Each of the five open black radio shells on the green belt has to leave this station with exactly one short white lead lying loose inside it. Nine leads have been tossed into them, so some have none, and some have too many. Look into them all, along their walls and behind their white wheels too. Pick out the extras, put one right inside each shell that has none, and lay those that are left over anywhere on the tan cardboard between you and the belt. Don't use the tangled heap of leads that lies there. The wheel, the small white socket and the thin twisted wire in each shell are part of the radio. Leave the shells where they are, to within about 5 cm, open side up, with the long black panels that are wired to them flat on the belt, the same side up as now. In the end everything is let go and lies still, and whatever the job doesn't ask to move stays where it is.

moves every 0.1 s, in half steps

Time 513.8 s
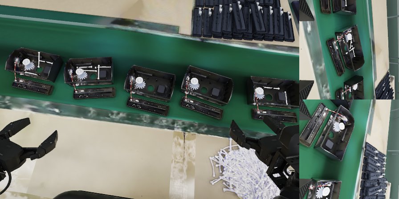C569 R583662296487558580599501516108e563648173 L413664290533556576593497462108e402623159

R510502508495508503493 L486500521495498503490
R517504515489516506493 L474500544489496506491
R520494527491520508486 L457492580486496511474e397546607
R522494530490522510489 L443494601482494512478e382552653
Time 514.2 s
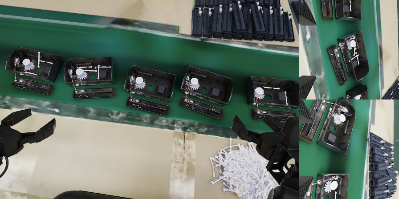C569 R587664298494565576600507502098e565651182 L407666301528566570594496466091e390629174

R520496527495518507488 L428494617481492516465
R508492519496510503492 L456490576490494510474
R504500511493510506500e578472502 L461490579489496508484
R516504517486520509490e615460525 L445508599482492510479
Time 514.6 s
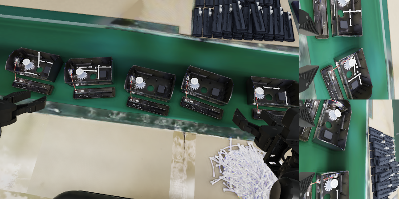C569 R588665302496566575599509496088e568652190 L396666319518577562596501471059e375633203

R540496518480530512491e624456548 L430498627486490513484e440458657
R557490527473546520479e630450576 L437508621487490509478e451438630
R572484534466560525483e642434583 L428514619488488511485
R590482539459574531474e647422590 L436518607489490508481
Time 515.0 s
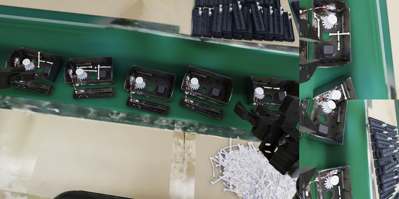C569 R590667308502569572598511487070e578649194 L383667341508582556597506478038e367624229

R603494536451586539481e639414602 L441516602491490508487
R616510529447596539477e616420607 L454514575493492506488e495444575
R621526522444600538484e588430609 L470508553495496503493e498456551
R611536522453598532482e552450604 L479506525497498505500
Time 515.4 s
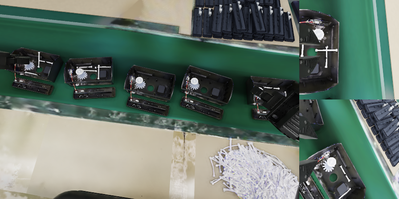C569 R606666317519583553575522438041e593640209 L373670358502585553598509482022e366614245

R588530531469584519488e515472593 L497502507
R550514545489558506484
R541508549497552505489
R537508543499548504486
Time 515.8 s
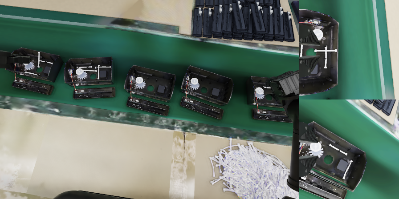C569 R617670324531589533540520410026e595635224 L373670358502585552598509482021e366614246

R542506536496542499490 Le491482498
R530504529496530499491 Le491480498
R523500522498522498495 L494502499
R512500510498512500500
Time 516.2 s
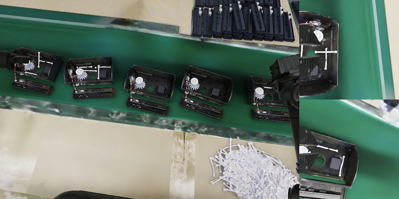C569 R624671331538590523516518403015e600626233 L373670358501585552598510482021e365611245

R505500503 L504500499
hold
hold
hold
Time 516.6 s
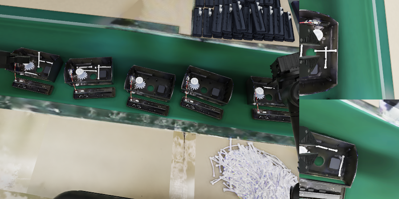C569 R625671331538590522515517403015e600625234 L373670358502585552598509482021e365611245

hold
hold
hold
R506508501500500492500 L502512508
R511516504501500485500 L503524514500498500500
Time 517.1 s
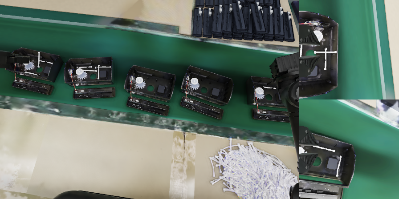C569 R626671331541589522515518403015e600625234 L372671359501585553598510483021e365611246

R518540509501498484500 L510532518
R527560513501498485500 L508534521
R531568510498500492500 L507536523500498498500
R531566510 L507536523
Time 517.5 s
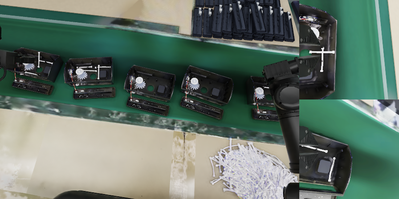C569 R633682334549584524518517403015e597627235 L373679363500585552598510484021e369615249

R529552512 L508530519
R525544511 L506530519
R523542512 L506534521
R511532506 L508532519
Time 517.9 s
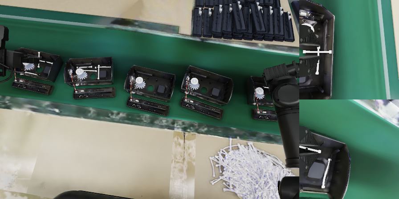C569 R638691336549584523517517403015e595627238 L373685367500585552598510484021e372618253

R500520502 L506528519
R496510503 L506522517
R496506501 L507522513
R496506501500500500485 L506514511
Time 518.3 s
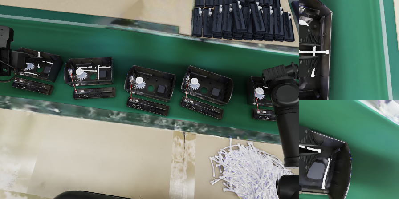C569 R638693336549584523517517403015e594627239 L373690370500585552598510484021e374619256

R496506501500500500485 L506510509
R496506499498500500491 L506504507500500500478
R496508499 L507502503500500500478
R494496499 L504502501500500500487
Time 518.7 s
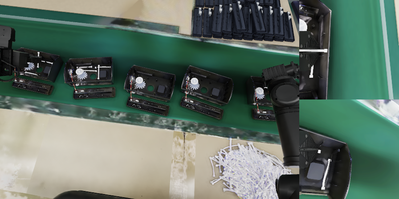C569 R639692337550584523517516403000e594627239 L373691371500585552598510485004e375619257

R493482497 L504502501
R485456495e520490486 L505482497
R482434491e525486481 L505462493
R476422491 L498424482
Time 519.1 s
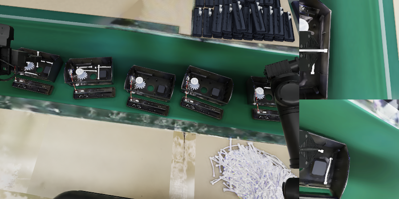C569 R635683335549584522517515403000e597625237 L374686369500586551598509484004e374618256

R471420490 L496404468
R476430493 L496408472
R480444494 L497424476
R491472496 L499458486
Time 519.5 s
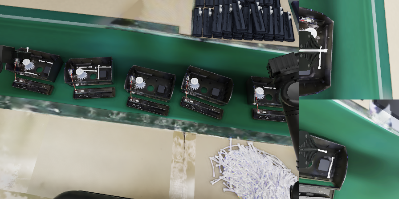C569 R630671333549584522517516403000e600624235 L374670363500586552598509484004e368613251

R498490500 L498484498
L500500498
hold
hold
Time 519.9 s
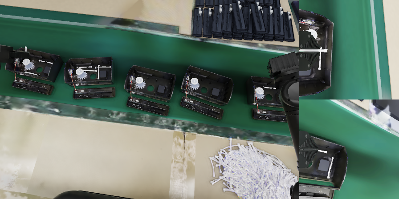C569 R630670333549584522517516403000e600624234 L374670363500585552598510484004e368613250

L500496502
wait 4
R501500496508502509500 L503500477498494492497
R500502492515504515500 L507500454495486485497
R505502485523508522500 L509502423491474477497
R500506482526510529500 L517502403490468469497
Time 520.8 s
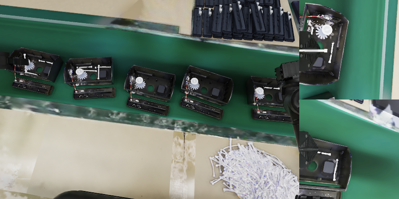C569 R629670332541586531512528405000e602625229 L376669353503587549600499495004e368618246

R504504481521508524500 L516502389490464463497e512564430
R505504485516506517500e520492457 L513500383490458461497e493538397
R502502491508502509500e518486476 L507512366483452458497e487526366
R505502495 L512524349478448453497e497528344
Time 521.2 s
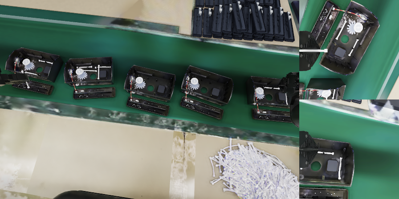C569 R630671329530587540503541409000e606624221 L382668330517588545593470523004e370628227

L508538341477450456497e515530336
L506550352478456464497e534528348
L513554373481460467497
Re510484500 L515558385481462467497
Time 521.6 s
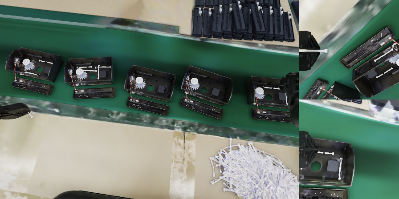C569 R630671329530587540503541409000e606624220 L385678302529587540568452555004e377634199

Re512482500 L513556412487470474497
R502496500 L507554435490478482497e536500436
L505548464496488489497e519498463
L501548475
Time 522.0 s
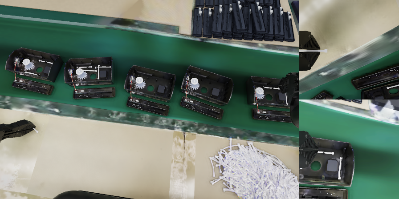C569 R630671329530587540504540409000e607622220 L386688291533586539555449566004e384636187

L504528489498500498514
L503512495498500498511
Re510484500 L502504500500500500508
Re510484500
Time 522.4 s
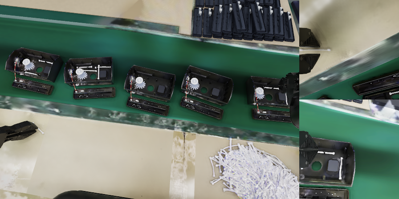C569 R630671329530587540503541409000e608621220 L386690290533586539555449566013e385637187

hold
hold
hold
hold
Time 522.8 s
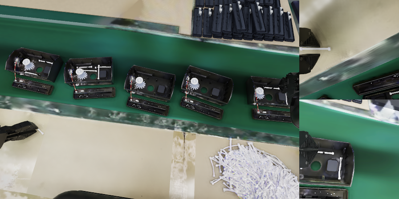C569 R630671329530587540504541409000e608621220 L386690290533586539554449566013e385637187

hold
hold
hold
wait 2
R506516507 L500476502
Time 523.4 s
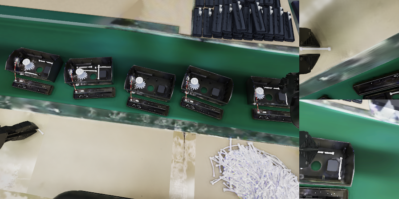C569 R630671329530587540504541409000e608620220 L386690290533586539554449566013e385637187

R511530514 L499450506498498500500
R514554520 L491434545498492509500
R520566527498498500500 L488432582498484513500
R520572529 L497440613498482511495e440474567
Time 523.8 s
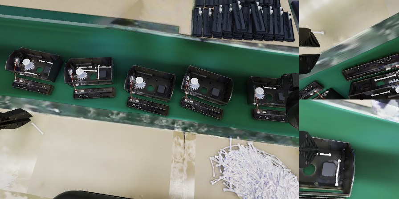C569 R633680334530586540505541409000e606623224 L385679299527588539551452571013e381635191

R522568530 L495454627496480511495e431462590
R517556525 L494472632497480513495
R514542518 L497482633500480512500
R508528509 L495488636502478512500e463460618
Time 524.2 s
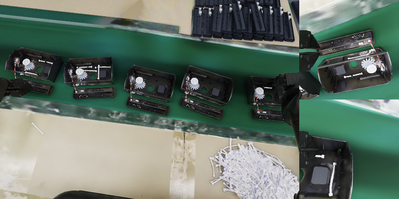C569 R637692339530587540505541409000e602624231 L382672330511590543540457581006e370629215

R502520502 L493492636502478512500e466446623
R500512500 L491500624500480512500
R500506500 L493502616500480510500
R499504494492502500500 L494498589502486508494
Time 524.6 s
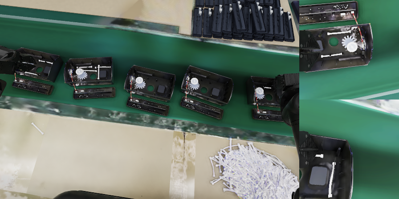C569 R638693339530587539504540408000e601625233 L381671355497590544531459585003e368623237

R498504488484506501500 L497496566503490504494
R496504489480506502500 L498500531500494500500
R496504491480506502500 L500500508
R496504491480506502500
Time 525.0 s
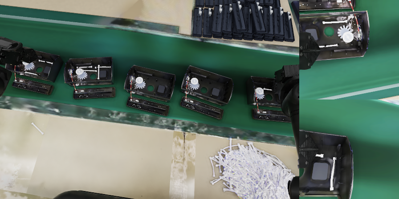C569 R638693337531592525500527404000e599623239 L380671361495589545529458586000e371623244

R498504490480506502500 Le490484500
R497494495488502502500 Le488482500
R498486498 L496498499
R500484492500500500514
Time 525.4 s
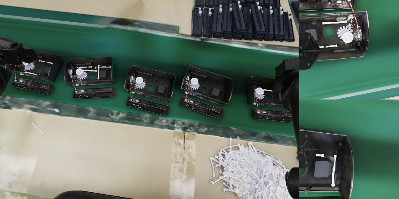C569 R637692336530594519498520402001e597621243 L380671361495589545529459586000e370622244

R499482486500500500514
R501492485500502500512
R501500494500502500505
R499502496
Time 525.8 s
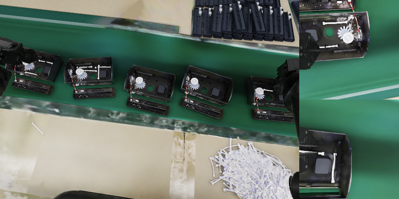C569 R637690334530593519498520402013e599621241 L380671361495589544529459586000e370622244

R500502498
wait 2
R498504498497502505500 L497522513500496500500
R493504497494506509500 L495544524500492500500
R490502500491510514500 L499578533
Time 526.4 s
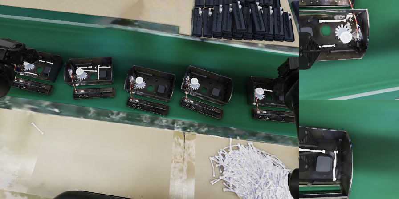C569 R637691334528595516495518402013e598620242 L379675363494589545527458587000e372623246

R488504500489512518500 L497592544
R492508502491510514500 L495582538
R496514503494506509500 L496564529
R496516503 L497538517
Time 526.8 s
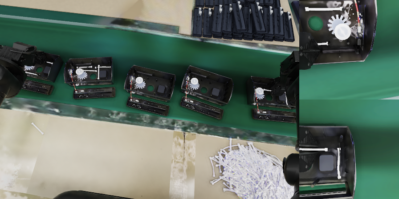C569 R635693334519598508487511401013e594616250 L378691372494589545526458587000e379628253

R496514501 L501524504
R496510501 L500510502
R498508500 L502506500
R498508498500500500486 L503504495492498502500
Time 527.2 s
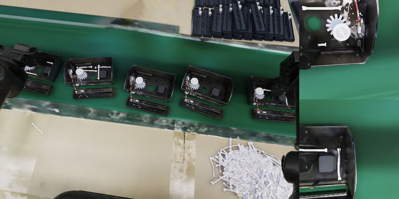C569 R635694334519598508486511402013e593616252 L378693372494589544526458587000e380628254

R495508497498500500486 L502504489482496504500
R495508497498498500492 L502504489480496504500
R497508496 L502504489480498504500
R495490497 L502504489480498504500
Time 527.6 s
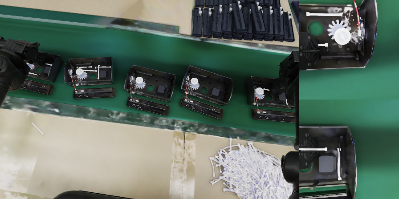C569 R635694334519598508487511401004e594616251 L377694369489595530524473593000e384627260

R495470497 L500502490480496504500
R493430497 L503494493488498502500
R491404496e536482474 L504486499
R491410498e532478479 L501484494500500500514
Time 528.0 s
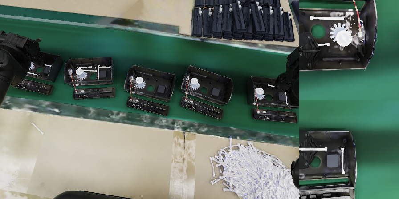C569 R633682333518598508486510401004e597615248 L378693368488596524524480595000e386625263

R497424496 L495482487500500500514
R496458499 L496490489500500500512
R498484502 L499498496500500500505
hold
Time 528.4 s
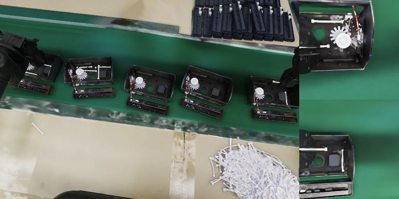C569 R632672333519598508487511401004e600612246 L377690367488596524524479595013e384625262

hold
hold
R480500502 L497502496492498502500
R458500504 L496504493484496503500
R424502507500500498497 L500510500486496501500
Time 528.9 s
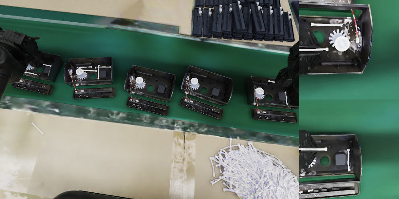C569 R626672333518598508485511402004e600612246 L376691366486598517522486597013e386624265

R404500509 L498518502490496500500
R386498513499496494497 L496518499494498501500
R380498514499496494497 L500516500
R377498515499496494497 L502510502
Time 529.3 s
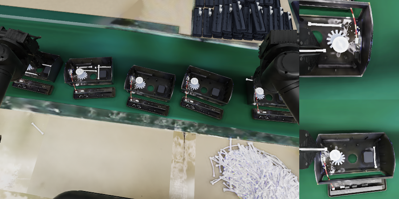C569 R603672335520598507484510402004e600607250 L375694366485598513520490597013e388623268

R375496515499496494497 L504506501e495490503
R373496518499496496497 L504506501500500500486e493490504
R373494518501498496497 L502506498498502502486
R385494515 L504506497498502500492
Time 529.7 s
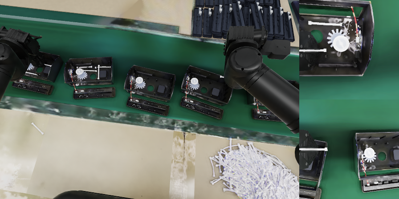C569 R578672338522597507484510402004e591602260 L376694366485598514521490597004e387622268

R395496515499496496497 L502506498
R425498511 L504486497
R447496509 L504466497
R476498505 L504428497
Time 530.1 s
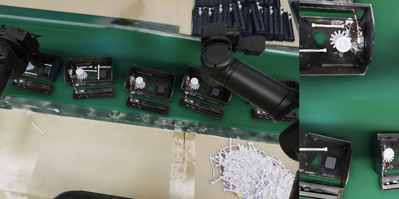C569 R563672340523597507486510402004e583599267 L377690365486598512521491597004e386621268

R490500502e494476509 L505400495
Re500470508 L508404498
R503494504 L508420500e471462496
R500496502 L504454501e477468499
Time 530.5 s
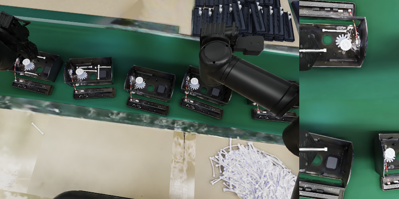C569 R563672340523597507486510402004e582596269 L378673364486598513521490597004e381616266

L496482501
hold
hold
hold
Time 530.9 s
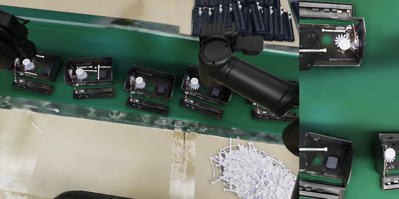C569 R563672340523597507486510402004e582596269 L378672364486598513521490597004e380615266

hold
hold
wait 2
R503522504 L509500484498510500497
R507546505 L520500467496522501497
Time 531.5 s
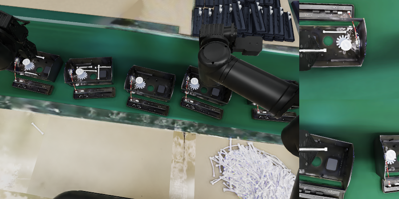C569 R563674341524597508486511402004e582597269 L380672362486598513526491596004e378614264

R510574500 L535502444492538502497
R513588502 L549502429490548500497
R510576498 L553502420490556500497e447456452
R509558496 L556500415488560500497e450448457
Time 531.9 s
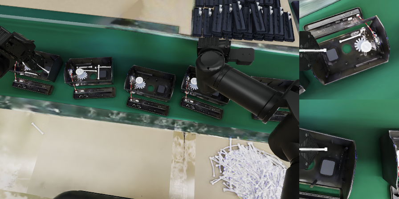C569 R565688342524597507486511402004e579604268 L389672349491599511554496584004e370610256

R504530499500500500514 L553502410486560503497
R502514498500502500511 L560502412488560500497
R500504500500502500508 L557504411488560500497
L560504412487560498497
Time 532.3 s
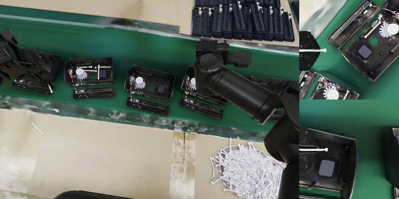C569 R565692342524597507486511402013e578606268 L402672328494600504588504547004e364602250

L558508415487560498497
L556510415488560500497
L558514413487558498497
L560516412489560494497
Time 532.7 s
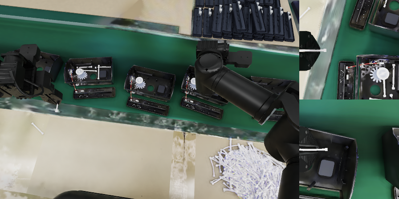C569 R565692342524597507486511402013e578606268 L414674310495600498600505504004e363602249

L562522414491560494497e504498507
L564526413490560492497e507504515
L558526417488560492497
L561528418488560492497
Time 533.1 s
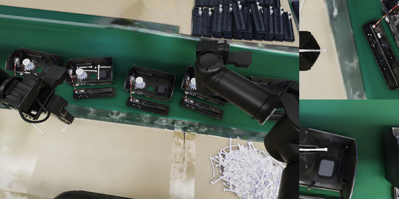C569 R565692342524597507486511402013e578606268 L426679293498600491592499461004e365604251

L548534435493548493497
L535538452495536495497e517512521
L520542467495518497497e509502513
L511540482498506500497
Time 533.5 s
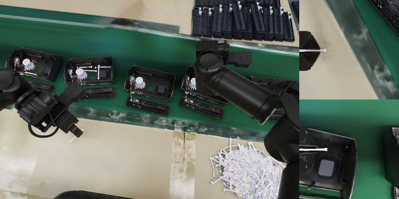C569 R565692342524597507486511402013e578606268 L432687284498599489582495443004e368607254

L506526491500502500514
L507510493498502498511
L504502499500500498508
hold
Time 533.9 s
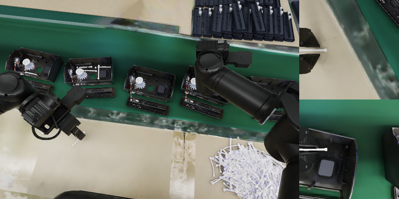C569 R565692342524597507486511402013e578606268 L432689283498599488581495442013e368608254

hold
hold
hold
R498476500 L500476502
R496454499 L500452502500502502500
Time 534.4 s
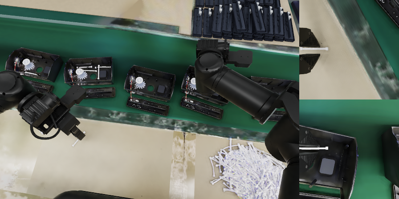C569 R565691341524597506485510402013e578605268 L433688283499599488581494442013e368608254

R494418499 L498422511500506502500
R494396493 L501402514500506502500
R510404459509482494512 L501410555503516505500e521444555
R529424421514466491512 L503428585504526507500e546428586
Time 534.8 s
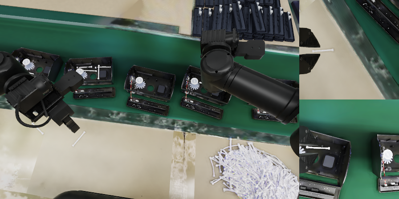C569 R565671335525596512494514401019e588595264 L434668289496599487575495435013e371598262

R536454397513464491519 L502454608502528510500
R535464401513468493514e595454415 L500476610502526510500
R525478423507476494513e564456434 L501498604500524508500
R520480447505482495508 L497494605497526507500e594350558
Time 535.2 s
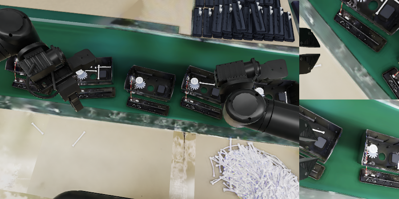C569 R571665319526594524513521403035e605588250 L436665304489599490566500425013e383585277

R511488475504490497500 L491504635494536509505e614378560
R506498489 L491504673495546513505e642386565
Re499478504 L490502710493554518505e667398566
Re497472507 L490496739494562520500e689420567
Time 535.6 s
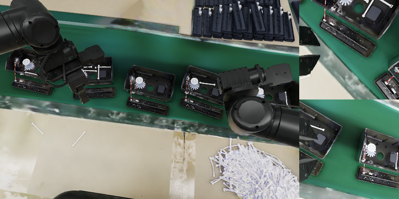C569 R572664316526593526517522404039e608585247 L438672314488599490560499420018e393576283

R500494502 L486488750493570524500e697448564
L481480749490578529500e700484557
L477472715488574531500e681506547
L472466673486568533500e658526535
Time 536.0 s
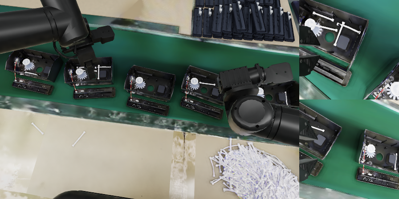C569 R572664316526593526518522404039e608584248 L440676346485599495540502409019e413572291

Re497482505 L469466610486552531500e615526523
Re497484505 L472474555489530525500e568518511
L487494515498506509500
L492502502
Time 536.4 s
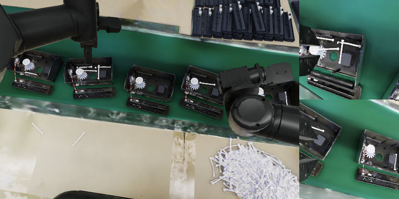C569 R572663316526593526518522404039e607582248 L437672356472596493523500403019e425575293

hold
hold
hold
hold
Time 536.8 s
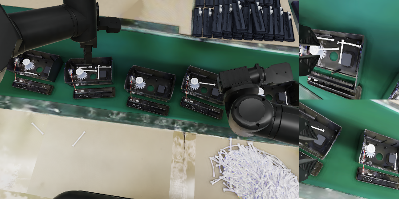C569 R572664316526593526518522404039e607582248 L437672356472596493523500403019e425575293

hold
hold
L496518503500496500500
L493538504500490500500
L490558500500494500500
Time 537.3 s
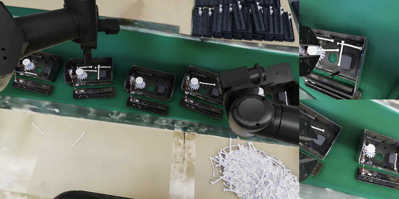C569 R572664316526593526518522404039e607582248 L435677357472596492527500404019e426579293

L487566497
L493546495
L491536496
L490538500e489534498
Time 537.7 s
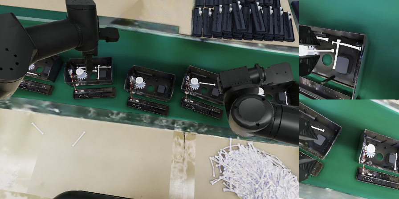C569 R572664316526593526518522404039e607582248 L432687356471595493526501403019e426586294

L491536496e489534498
L498528492
L500514498
L498508500
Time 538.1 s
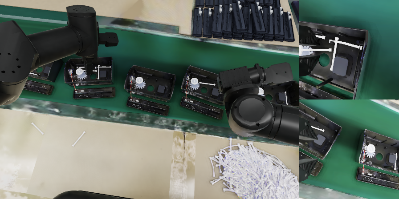C569 R572664316526593526518522404039e607582248 L431692355471595492527500404019e425590293

L498504502502498500481
L500502502502498500481
L500500500500498500488
L500500500
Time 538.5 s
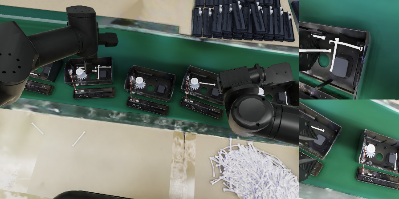C569 R572664316526593526518522404039e607582248 L431692355471595492528500404004e425590293

L504482501
L507462503
L511428506
L514406507e482450500
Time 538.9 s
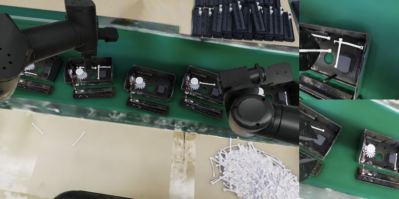C569 R572664316526593526518522404039e607582248 L432682355471595492527500404004e424585293

L516410509e485456497
L522428506
L511460504
L501484506
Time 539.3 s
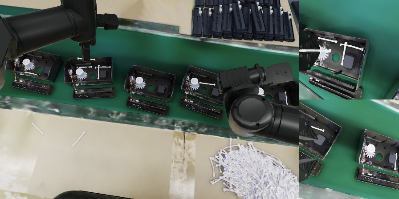C569 R572664316526593526518522404039e607582248 L435670357472596492528501404004e423578293

hold
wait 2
L507500476499500494497
L515500454500498490497
L525496421499494484497
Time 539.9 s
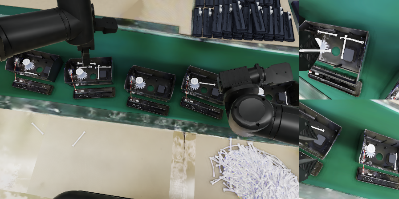C569 R572664316526593526518522404039e607582248 L436671349476597491530499405004e416576292

L538496398498494478497
L543494383497494474497
L544494377497494474497
L546500374498492472497
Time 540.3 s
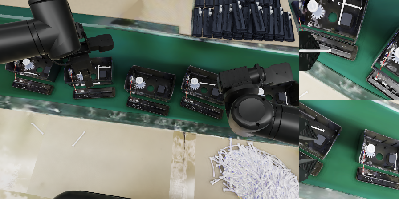C569 R572664316526593526518522404039e607582248 L444671325493599489535492407004e397579285

L546506374498492472497
L544516375496492472497
L545524379496492472497
L538538384495492475497
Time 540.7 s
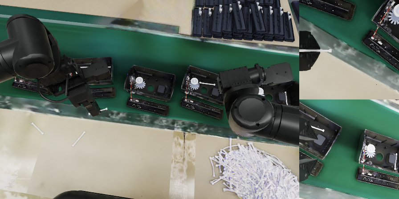C569 R572664316526593526518522404039e607582248 L452674302511599487538484409004e383593276

L534548389495492475497e441530439
L526554407494492481497e452518445
L513556422495494487497
L506552452496498493497
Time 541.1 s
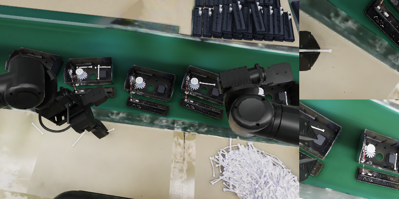C569 R572664316526593526518522404039e607582248 L458686283527595486540475412004e373598265

L498548470
L502526487498500500514
L500510492498500500511
L500502500500500500508
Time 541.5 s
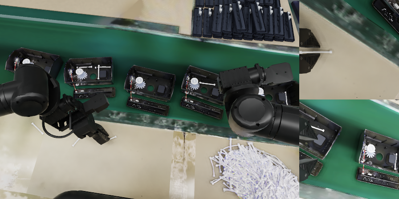C569 R572664316526593526518522404039e607582248 L458691280528595485540474412012e372601264

hold
hold
hold
hold
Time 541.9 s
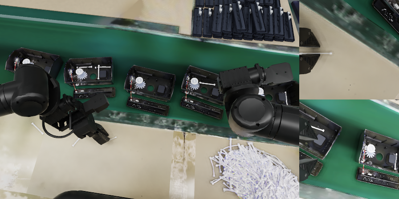C569 R572664316526593526518522404039e607582248 L458691280528595485540474412013e372600264

L499480506500498500500
L499458515502496502500
L491450555509478506500
L486452580512462510500
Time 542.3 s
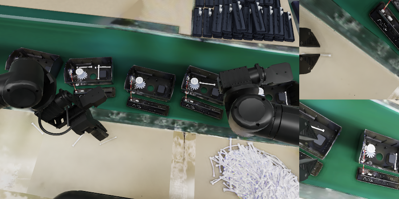C569 R572664316526593526518522404039e607582248 L458683285526596489550477416013e372598265

L475460607515450513500
L473466620515446513500
L470474623515444515500
L472476624515446515500
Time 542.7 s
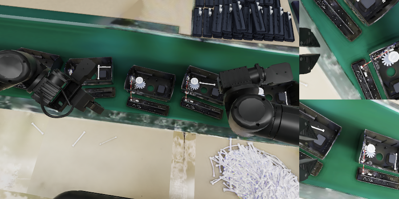C569 R572664316526593526518522404039e607582248 L452677310516598509581492441013e373595266

L473480618516448507500
L474482613520446500500
L472486612522446500500e501522494
L472490612520446500500e509530502
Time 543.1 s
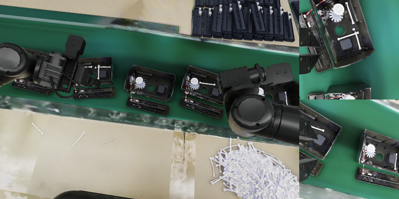C569 R572664316526593526518522404039e607582248 L446673334506596528597500478013e374596267

L480492604520450498500
L482492593518456498500
L487494568512468500500
L492494549508478500500
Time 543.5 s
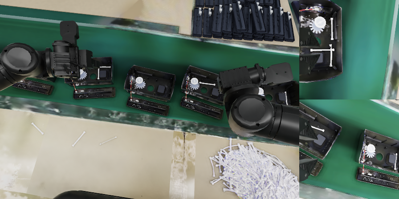C569 R572664316526593526518522404039e607582248 L442672351497592539600500506013e377600270

L497496525504490501500
L500496508
hold
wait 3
L500520512502502500500
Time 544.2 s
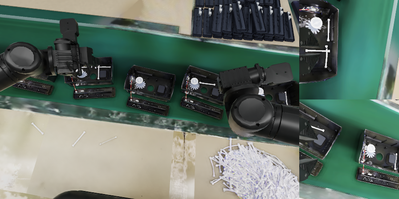C569 R572664316526593526518522404039e607582248 L442672354496591541600500509013e379601271

L500542522502504500500
L499564523
L497570525
L497568523
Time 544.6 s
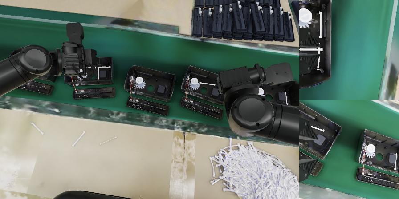C569 R572664316526593526518522404039e607582248 L442683360497591542600500507013e383604273

L494562522
L494558522
L496540511
L498524500e508518498
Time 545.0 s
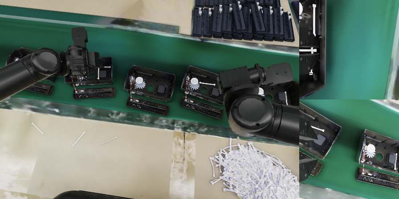C569 R572664316526593526518522404039e607582248 L442692364497591541600501507013e387607276

L500512498e504514497
L502508498
L502506498498502498486
L502506498498502498486
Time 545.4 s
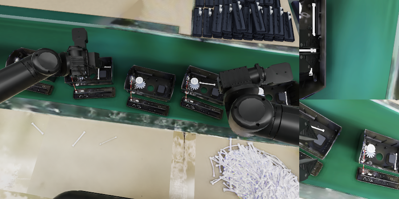C569 R572664316526593526518522404039e607582248 L442693364497591541600500507006e387609275

L500506498500500500492
L500506498
L501486494
L500466492
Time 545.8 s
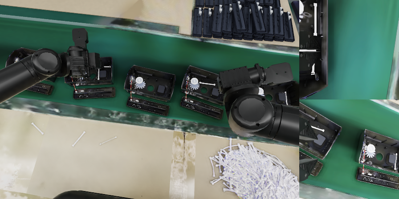C569 R572664316526593526518522404039e607582248 L442692363497592540600501506003e386608275

L499426486
L500398480
L502402481
L505418485e481488488
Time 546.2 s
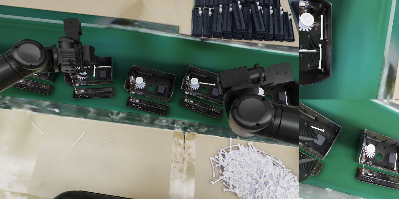C569 R572664316526593526518522404039e607582248 L442677359497592540600501507003e382603273

L500456492e490500492
L502486500
hold
hold
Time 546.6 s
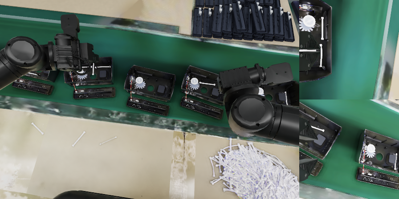C569 R572664316526593526518522404039e607582248 L442672358497591541600500507003e380603272

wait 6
L512500479498508500497
L525500460496514499497
L544500434496522499497
L554500413494530499497
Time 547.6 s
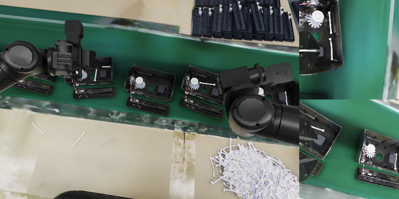C569 R572664316526593526518522404039e607582248 L448671348502592538600500494003e378603270

L565502397491536498497
L566504393491538498497
L569504388492538500497
L569504388492538500497e505520497
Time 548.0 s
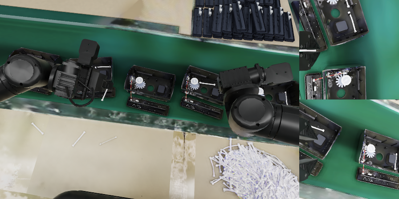C569 R572664316526593526518522404039e607582248 L462671326512594531595498468003e377603268

L569508388491540498497e511526502
L573510389491540496497
L572518391493540495497
L572528391495538495497
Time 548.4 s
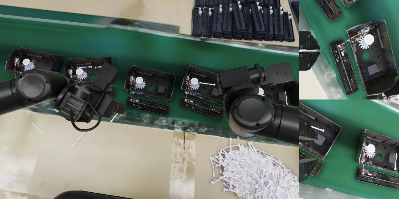C569 R572664316526593526518522404039e607582248 L474673306521595522584494445003e379607269

L568540392495538495497
L568544392495538495497
L552550414495530495497e528550498
L539552431495524495497e525548493
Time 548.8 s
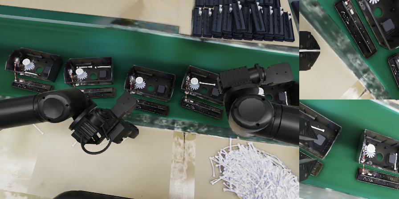C569 R572664316526593526518522404039e607582248 L488683285530595513565490425003e385616270

L520548459498512498497
L510544478
L503528487498500500514
L502512491498500498511
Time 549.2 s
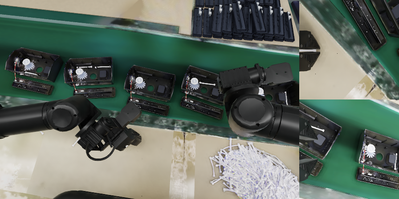C569 R572664316526593526518522404039e607582248 L489690281530595512563489423005e387620268

L504502497500500498508
hold
hold
hold
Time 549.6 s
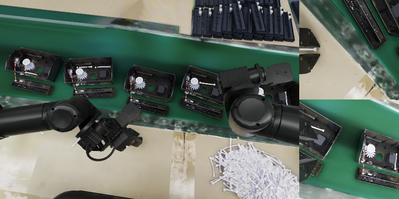C569 R572664316526593526518522404039e607582248 L490690281531594512563489423013e387620269

hold
L497478507500502502500
L495456513
L477446558511510504500
L453450587520520508500
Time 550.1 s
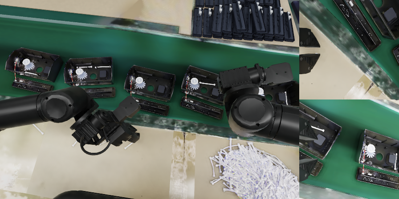C569 R572664316526593526518522404039e607582248 L486683287529595513558493419013e386615271

L438456615523520512496
L435462620523520512500
L431466622523520512495
L430470618521520514500
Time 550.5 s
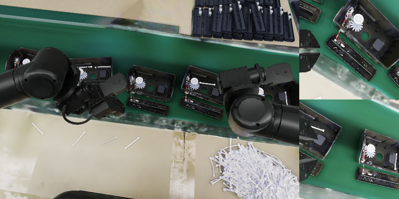C569 R572664316526593526518522404039e607582248 L472677311523594524543512410007e384606274

L432476616521520514500
L433480614519522514500
L429486612520524516500e475436497
L424488616520526518500e476438495
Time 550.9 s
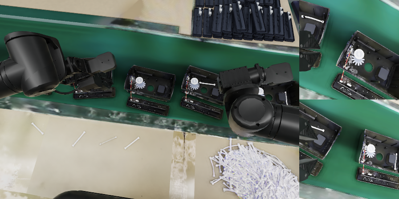C569 R572664316526593526518522404039e607582248 L458672336519592535526530408005e381598274

L425496603518520519500
L435500591515518515500
L450500567510514510495
L459500549508508509495
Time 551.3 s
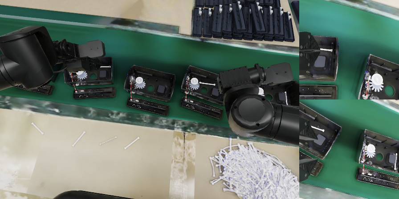C569 R572664316526593526518522404039e607582248 L447671353515589543511541410001e378592273

L480502524503504504500
L491502506
hold
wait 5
L504524511
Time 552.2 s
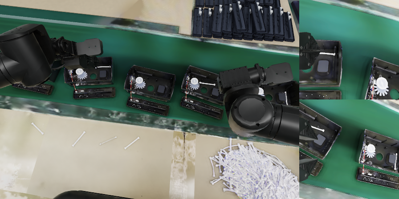C569 R572664316526593526518522404039e607582248 L445672356515589543510542410000e379592273

L511546522
L515578532
L515594542
L510586537
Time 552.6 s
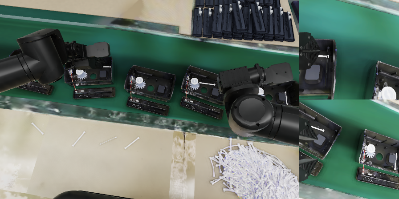C569 R572664316526593526518522404039e607582248 L448686363516589543509542410000e385598277

L508568529
L506540517
L503526504e510524500
L502512502e504516497
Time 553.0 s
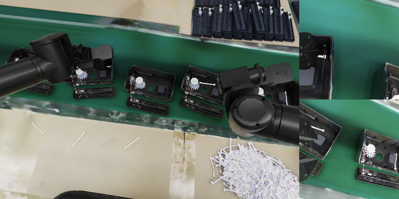C569 R572664316526593526518522404039e607582248 L449694366515589543509542410000e390602279

L506506499
L505506493488502500500
L505506487476504501500
L505506485471506500500
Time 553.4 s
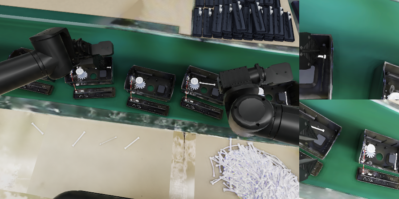C569 R572664316526593526518522404039e607582248 L449694365516593532508531405000e393602282

L503504487469506500500
L500504490469504500500
L498504492471504500500
L495494497486502501500
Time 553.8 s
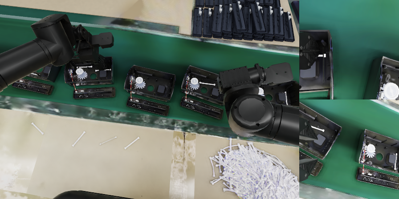C569 R572664316526593526518522404039e607582248 L450694362517598512504512401000e400601286

L492484502
L486476493500500500514
L477476486500500500514
L484486491500500500511
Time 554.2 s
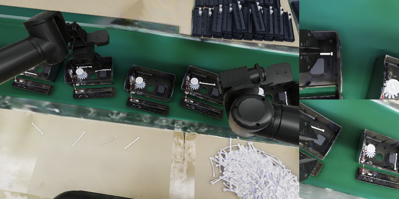C569 R572664316526593526518522404039e607582248 L446690361517598511505511401009e397598285

L499496496500502500505
L504500497
hold
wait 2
L498500498497496505500
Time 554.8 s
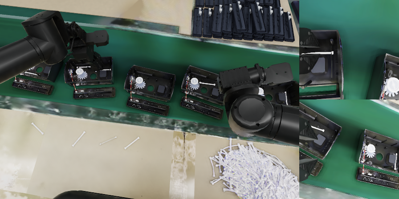C569 R572664316526593526518522404039e607582248 L445690360516598511505510401013e397598285

L493500497496494511500
L493498497493492518500
L489498496490488522500
L487498498491486524500
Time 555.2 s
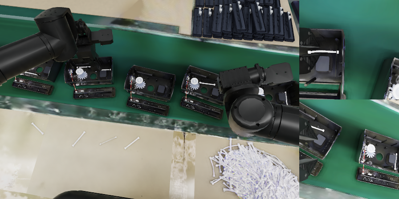C569 R572664316526593526518522404039e607582248 L443690359504600506510506401013e402596287

L483498497489486527500
L483498497489486527500
L485498499491486524500
L485516499495492515500
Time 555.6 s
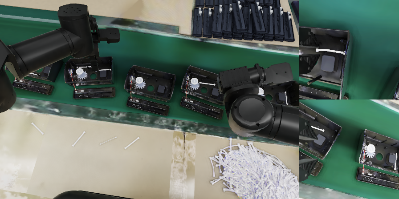C569 R572664316526593526518522404039e607582248 L440690358485599497520500402013e416596291

L488532500499496506500
L489532496
L500522498
L504510501
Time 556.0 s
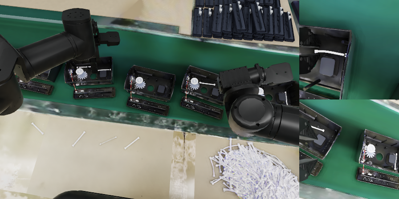C569 R572664316526593526518522404039e607582248 L438694358483598497522500402013e418598291

L504508499
L504508497500502500486
L504508497500502500486
L505508493498500500492
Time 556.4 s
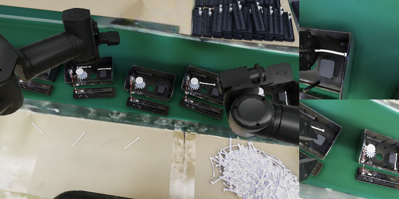C569 R572664316526593526518522404039e607582248 L438694359482598498521502402003e418598292

L505508493
L505488493
L507468493
L507430503
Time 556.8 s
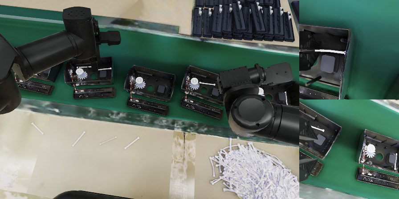C569 R572664316526593526518522404039e607582248 L439690357482598496521500402003e417596292

L508402509
L510404510e482456500
L508420509e485466499
L507458505
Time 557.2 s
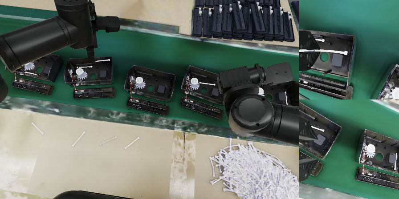C569 R572664316526593526518522404039e607582248 L441674358482598496521500402003e415588292

L502482508
hold
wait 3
L510482498
L522468496
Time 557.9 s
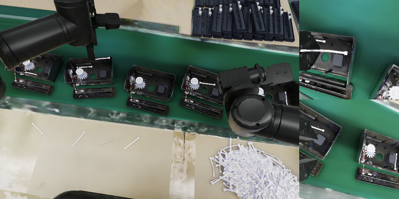C569 R572664316526593526518522404039e607582248 L442671358482598496522500402003e415587292

L558476486501502494497
L589490478502502491497
L612500469502502491497
L621506465502502489497
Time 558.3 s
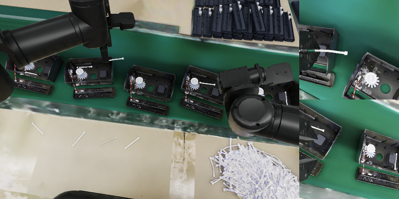C569 R572664316526593526518522404039e607582248 L459668353488599498522501403003e421586293

L623508463502502489497
L621508463502502489497
L621508463500502490497
L621508463500502492497
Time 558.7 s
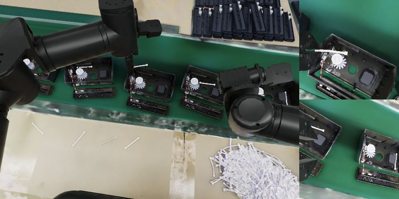C569 R572664316526593526518522404039e607582248 L483670347494600500522501402003e432590293

L608506468500500492497
L596506470500500492497
L567506480501500494497
L552506483
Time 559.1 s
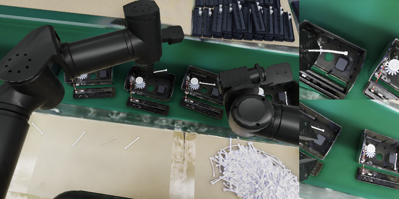C569 R572664316526593526518522404039e607582248 L500671342499600500521500402003e443592292

L525502493
L511500496
hold
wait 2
L502526500
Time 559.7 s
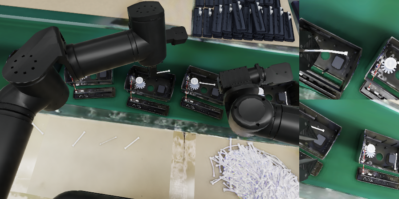C569 R572664316526593526518522404039e607582248 L503672341499600501521501402003e446594291

L502550500
L502574498
L502586500
L499576496
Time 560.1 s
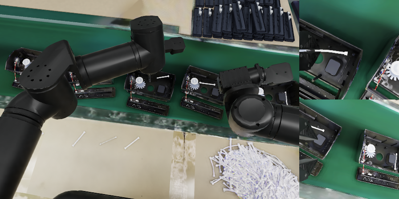C569 R572664316526593526518522404039e607582248 L503684342499600501521501402003e448600290

L499560496
L502530500500500498514
L502512498500500498511
L500500500500500500508
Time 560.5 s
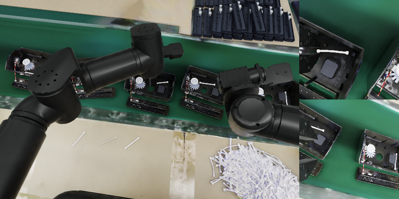C569 R572664316526593526518522404039e607582248 L503692342500600500521500402012e449605288

hold
hold
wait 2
L500476500
L502452500
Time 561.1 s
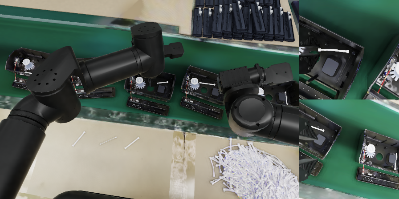C569 R572664316526593526518522404039e607582248 L503689341500600500521500402013e449603289

L500416498
L494396491
L496416482502500500519
L494448473502500500519
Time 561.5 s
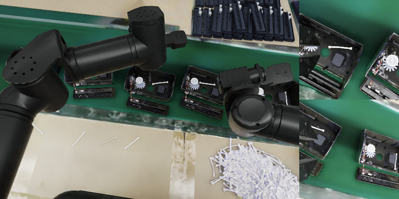C569 R572664316526593526518522404039e607582248 L502672338499600500522500402022e444594292

L496472472500502498521
L498478480502502498513
L498490490502500500507
L502496498
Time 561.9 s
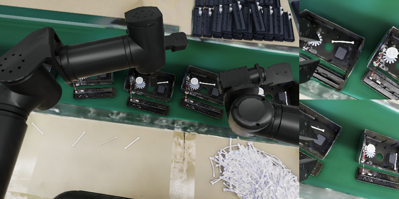C569 R572664316526593526518522404039e607582248 L502669334500600501521501402038e441593292

hold
hold
hold
hold
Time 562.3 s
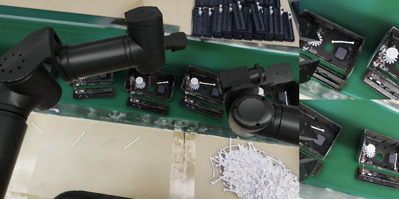C569 R572664316526593526518522404039e607582248 L502669334500600501521501402039e441593292

hold
hold
hold
hold
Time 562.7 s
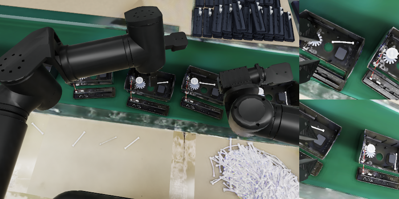C569 R572664316526593526518522404039e607582248 L502668334500600501521501402039e441593292

hold
hold
hold
hold
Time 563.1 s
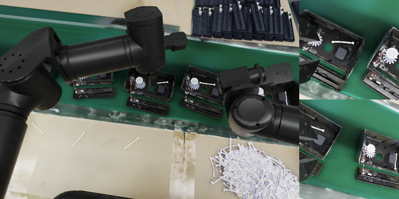C569 R572664316526593526518522404039e607582248 L502668334500600501521501402039e441593292

done
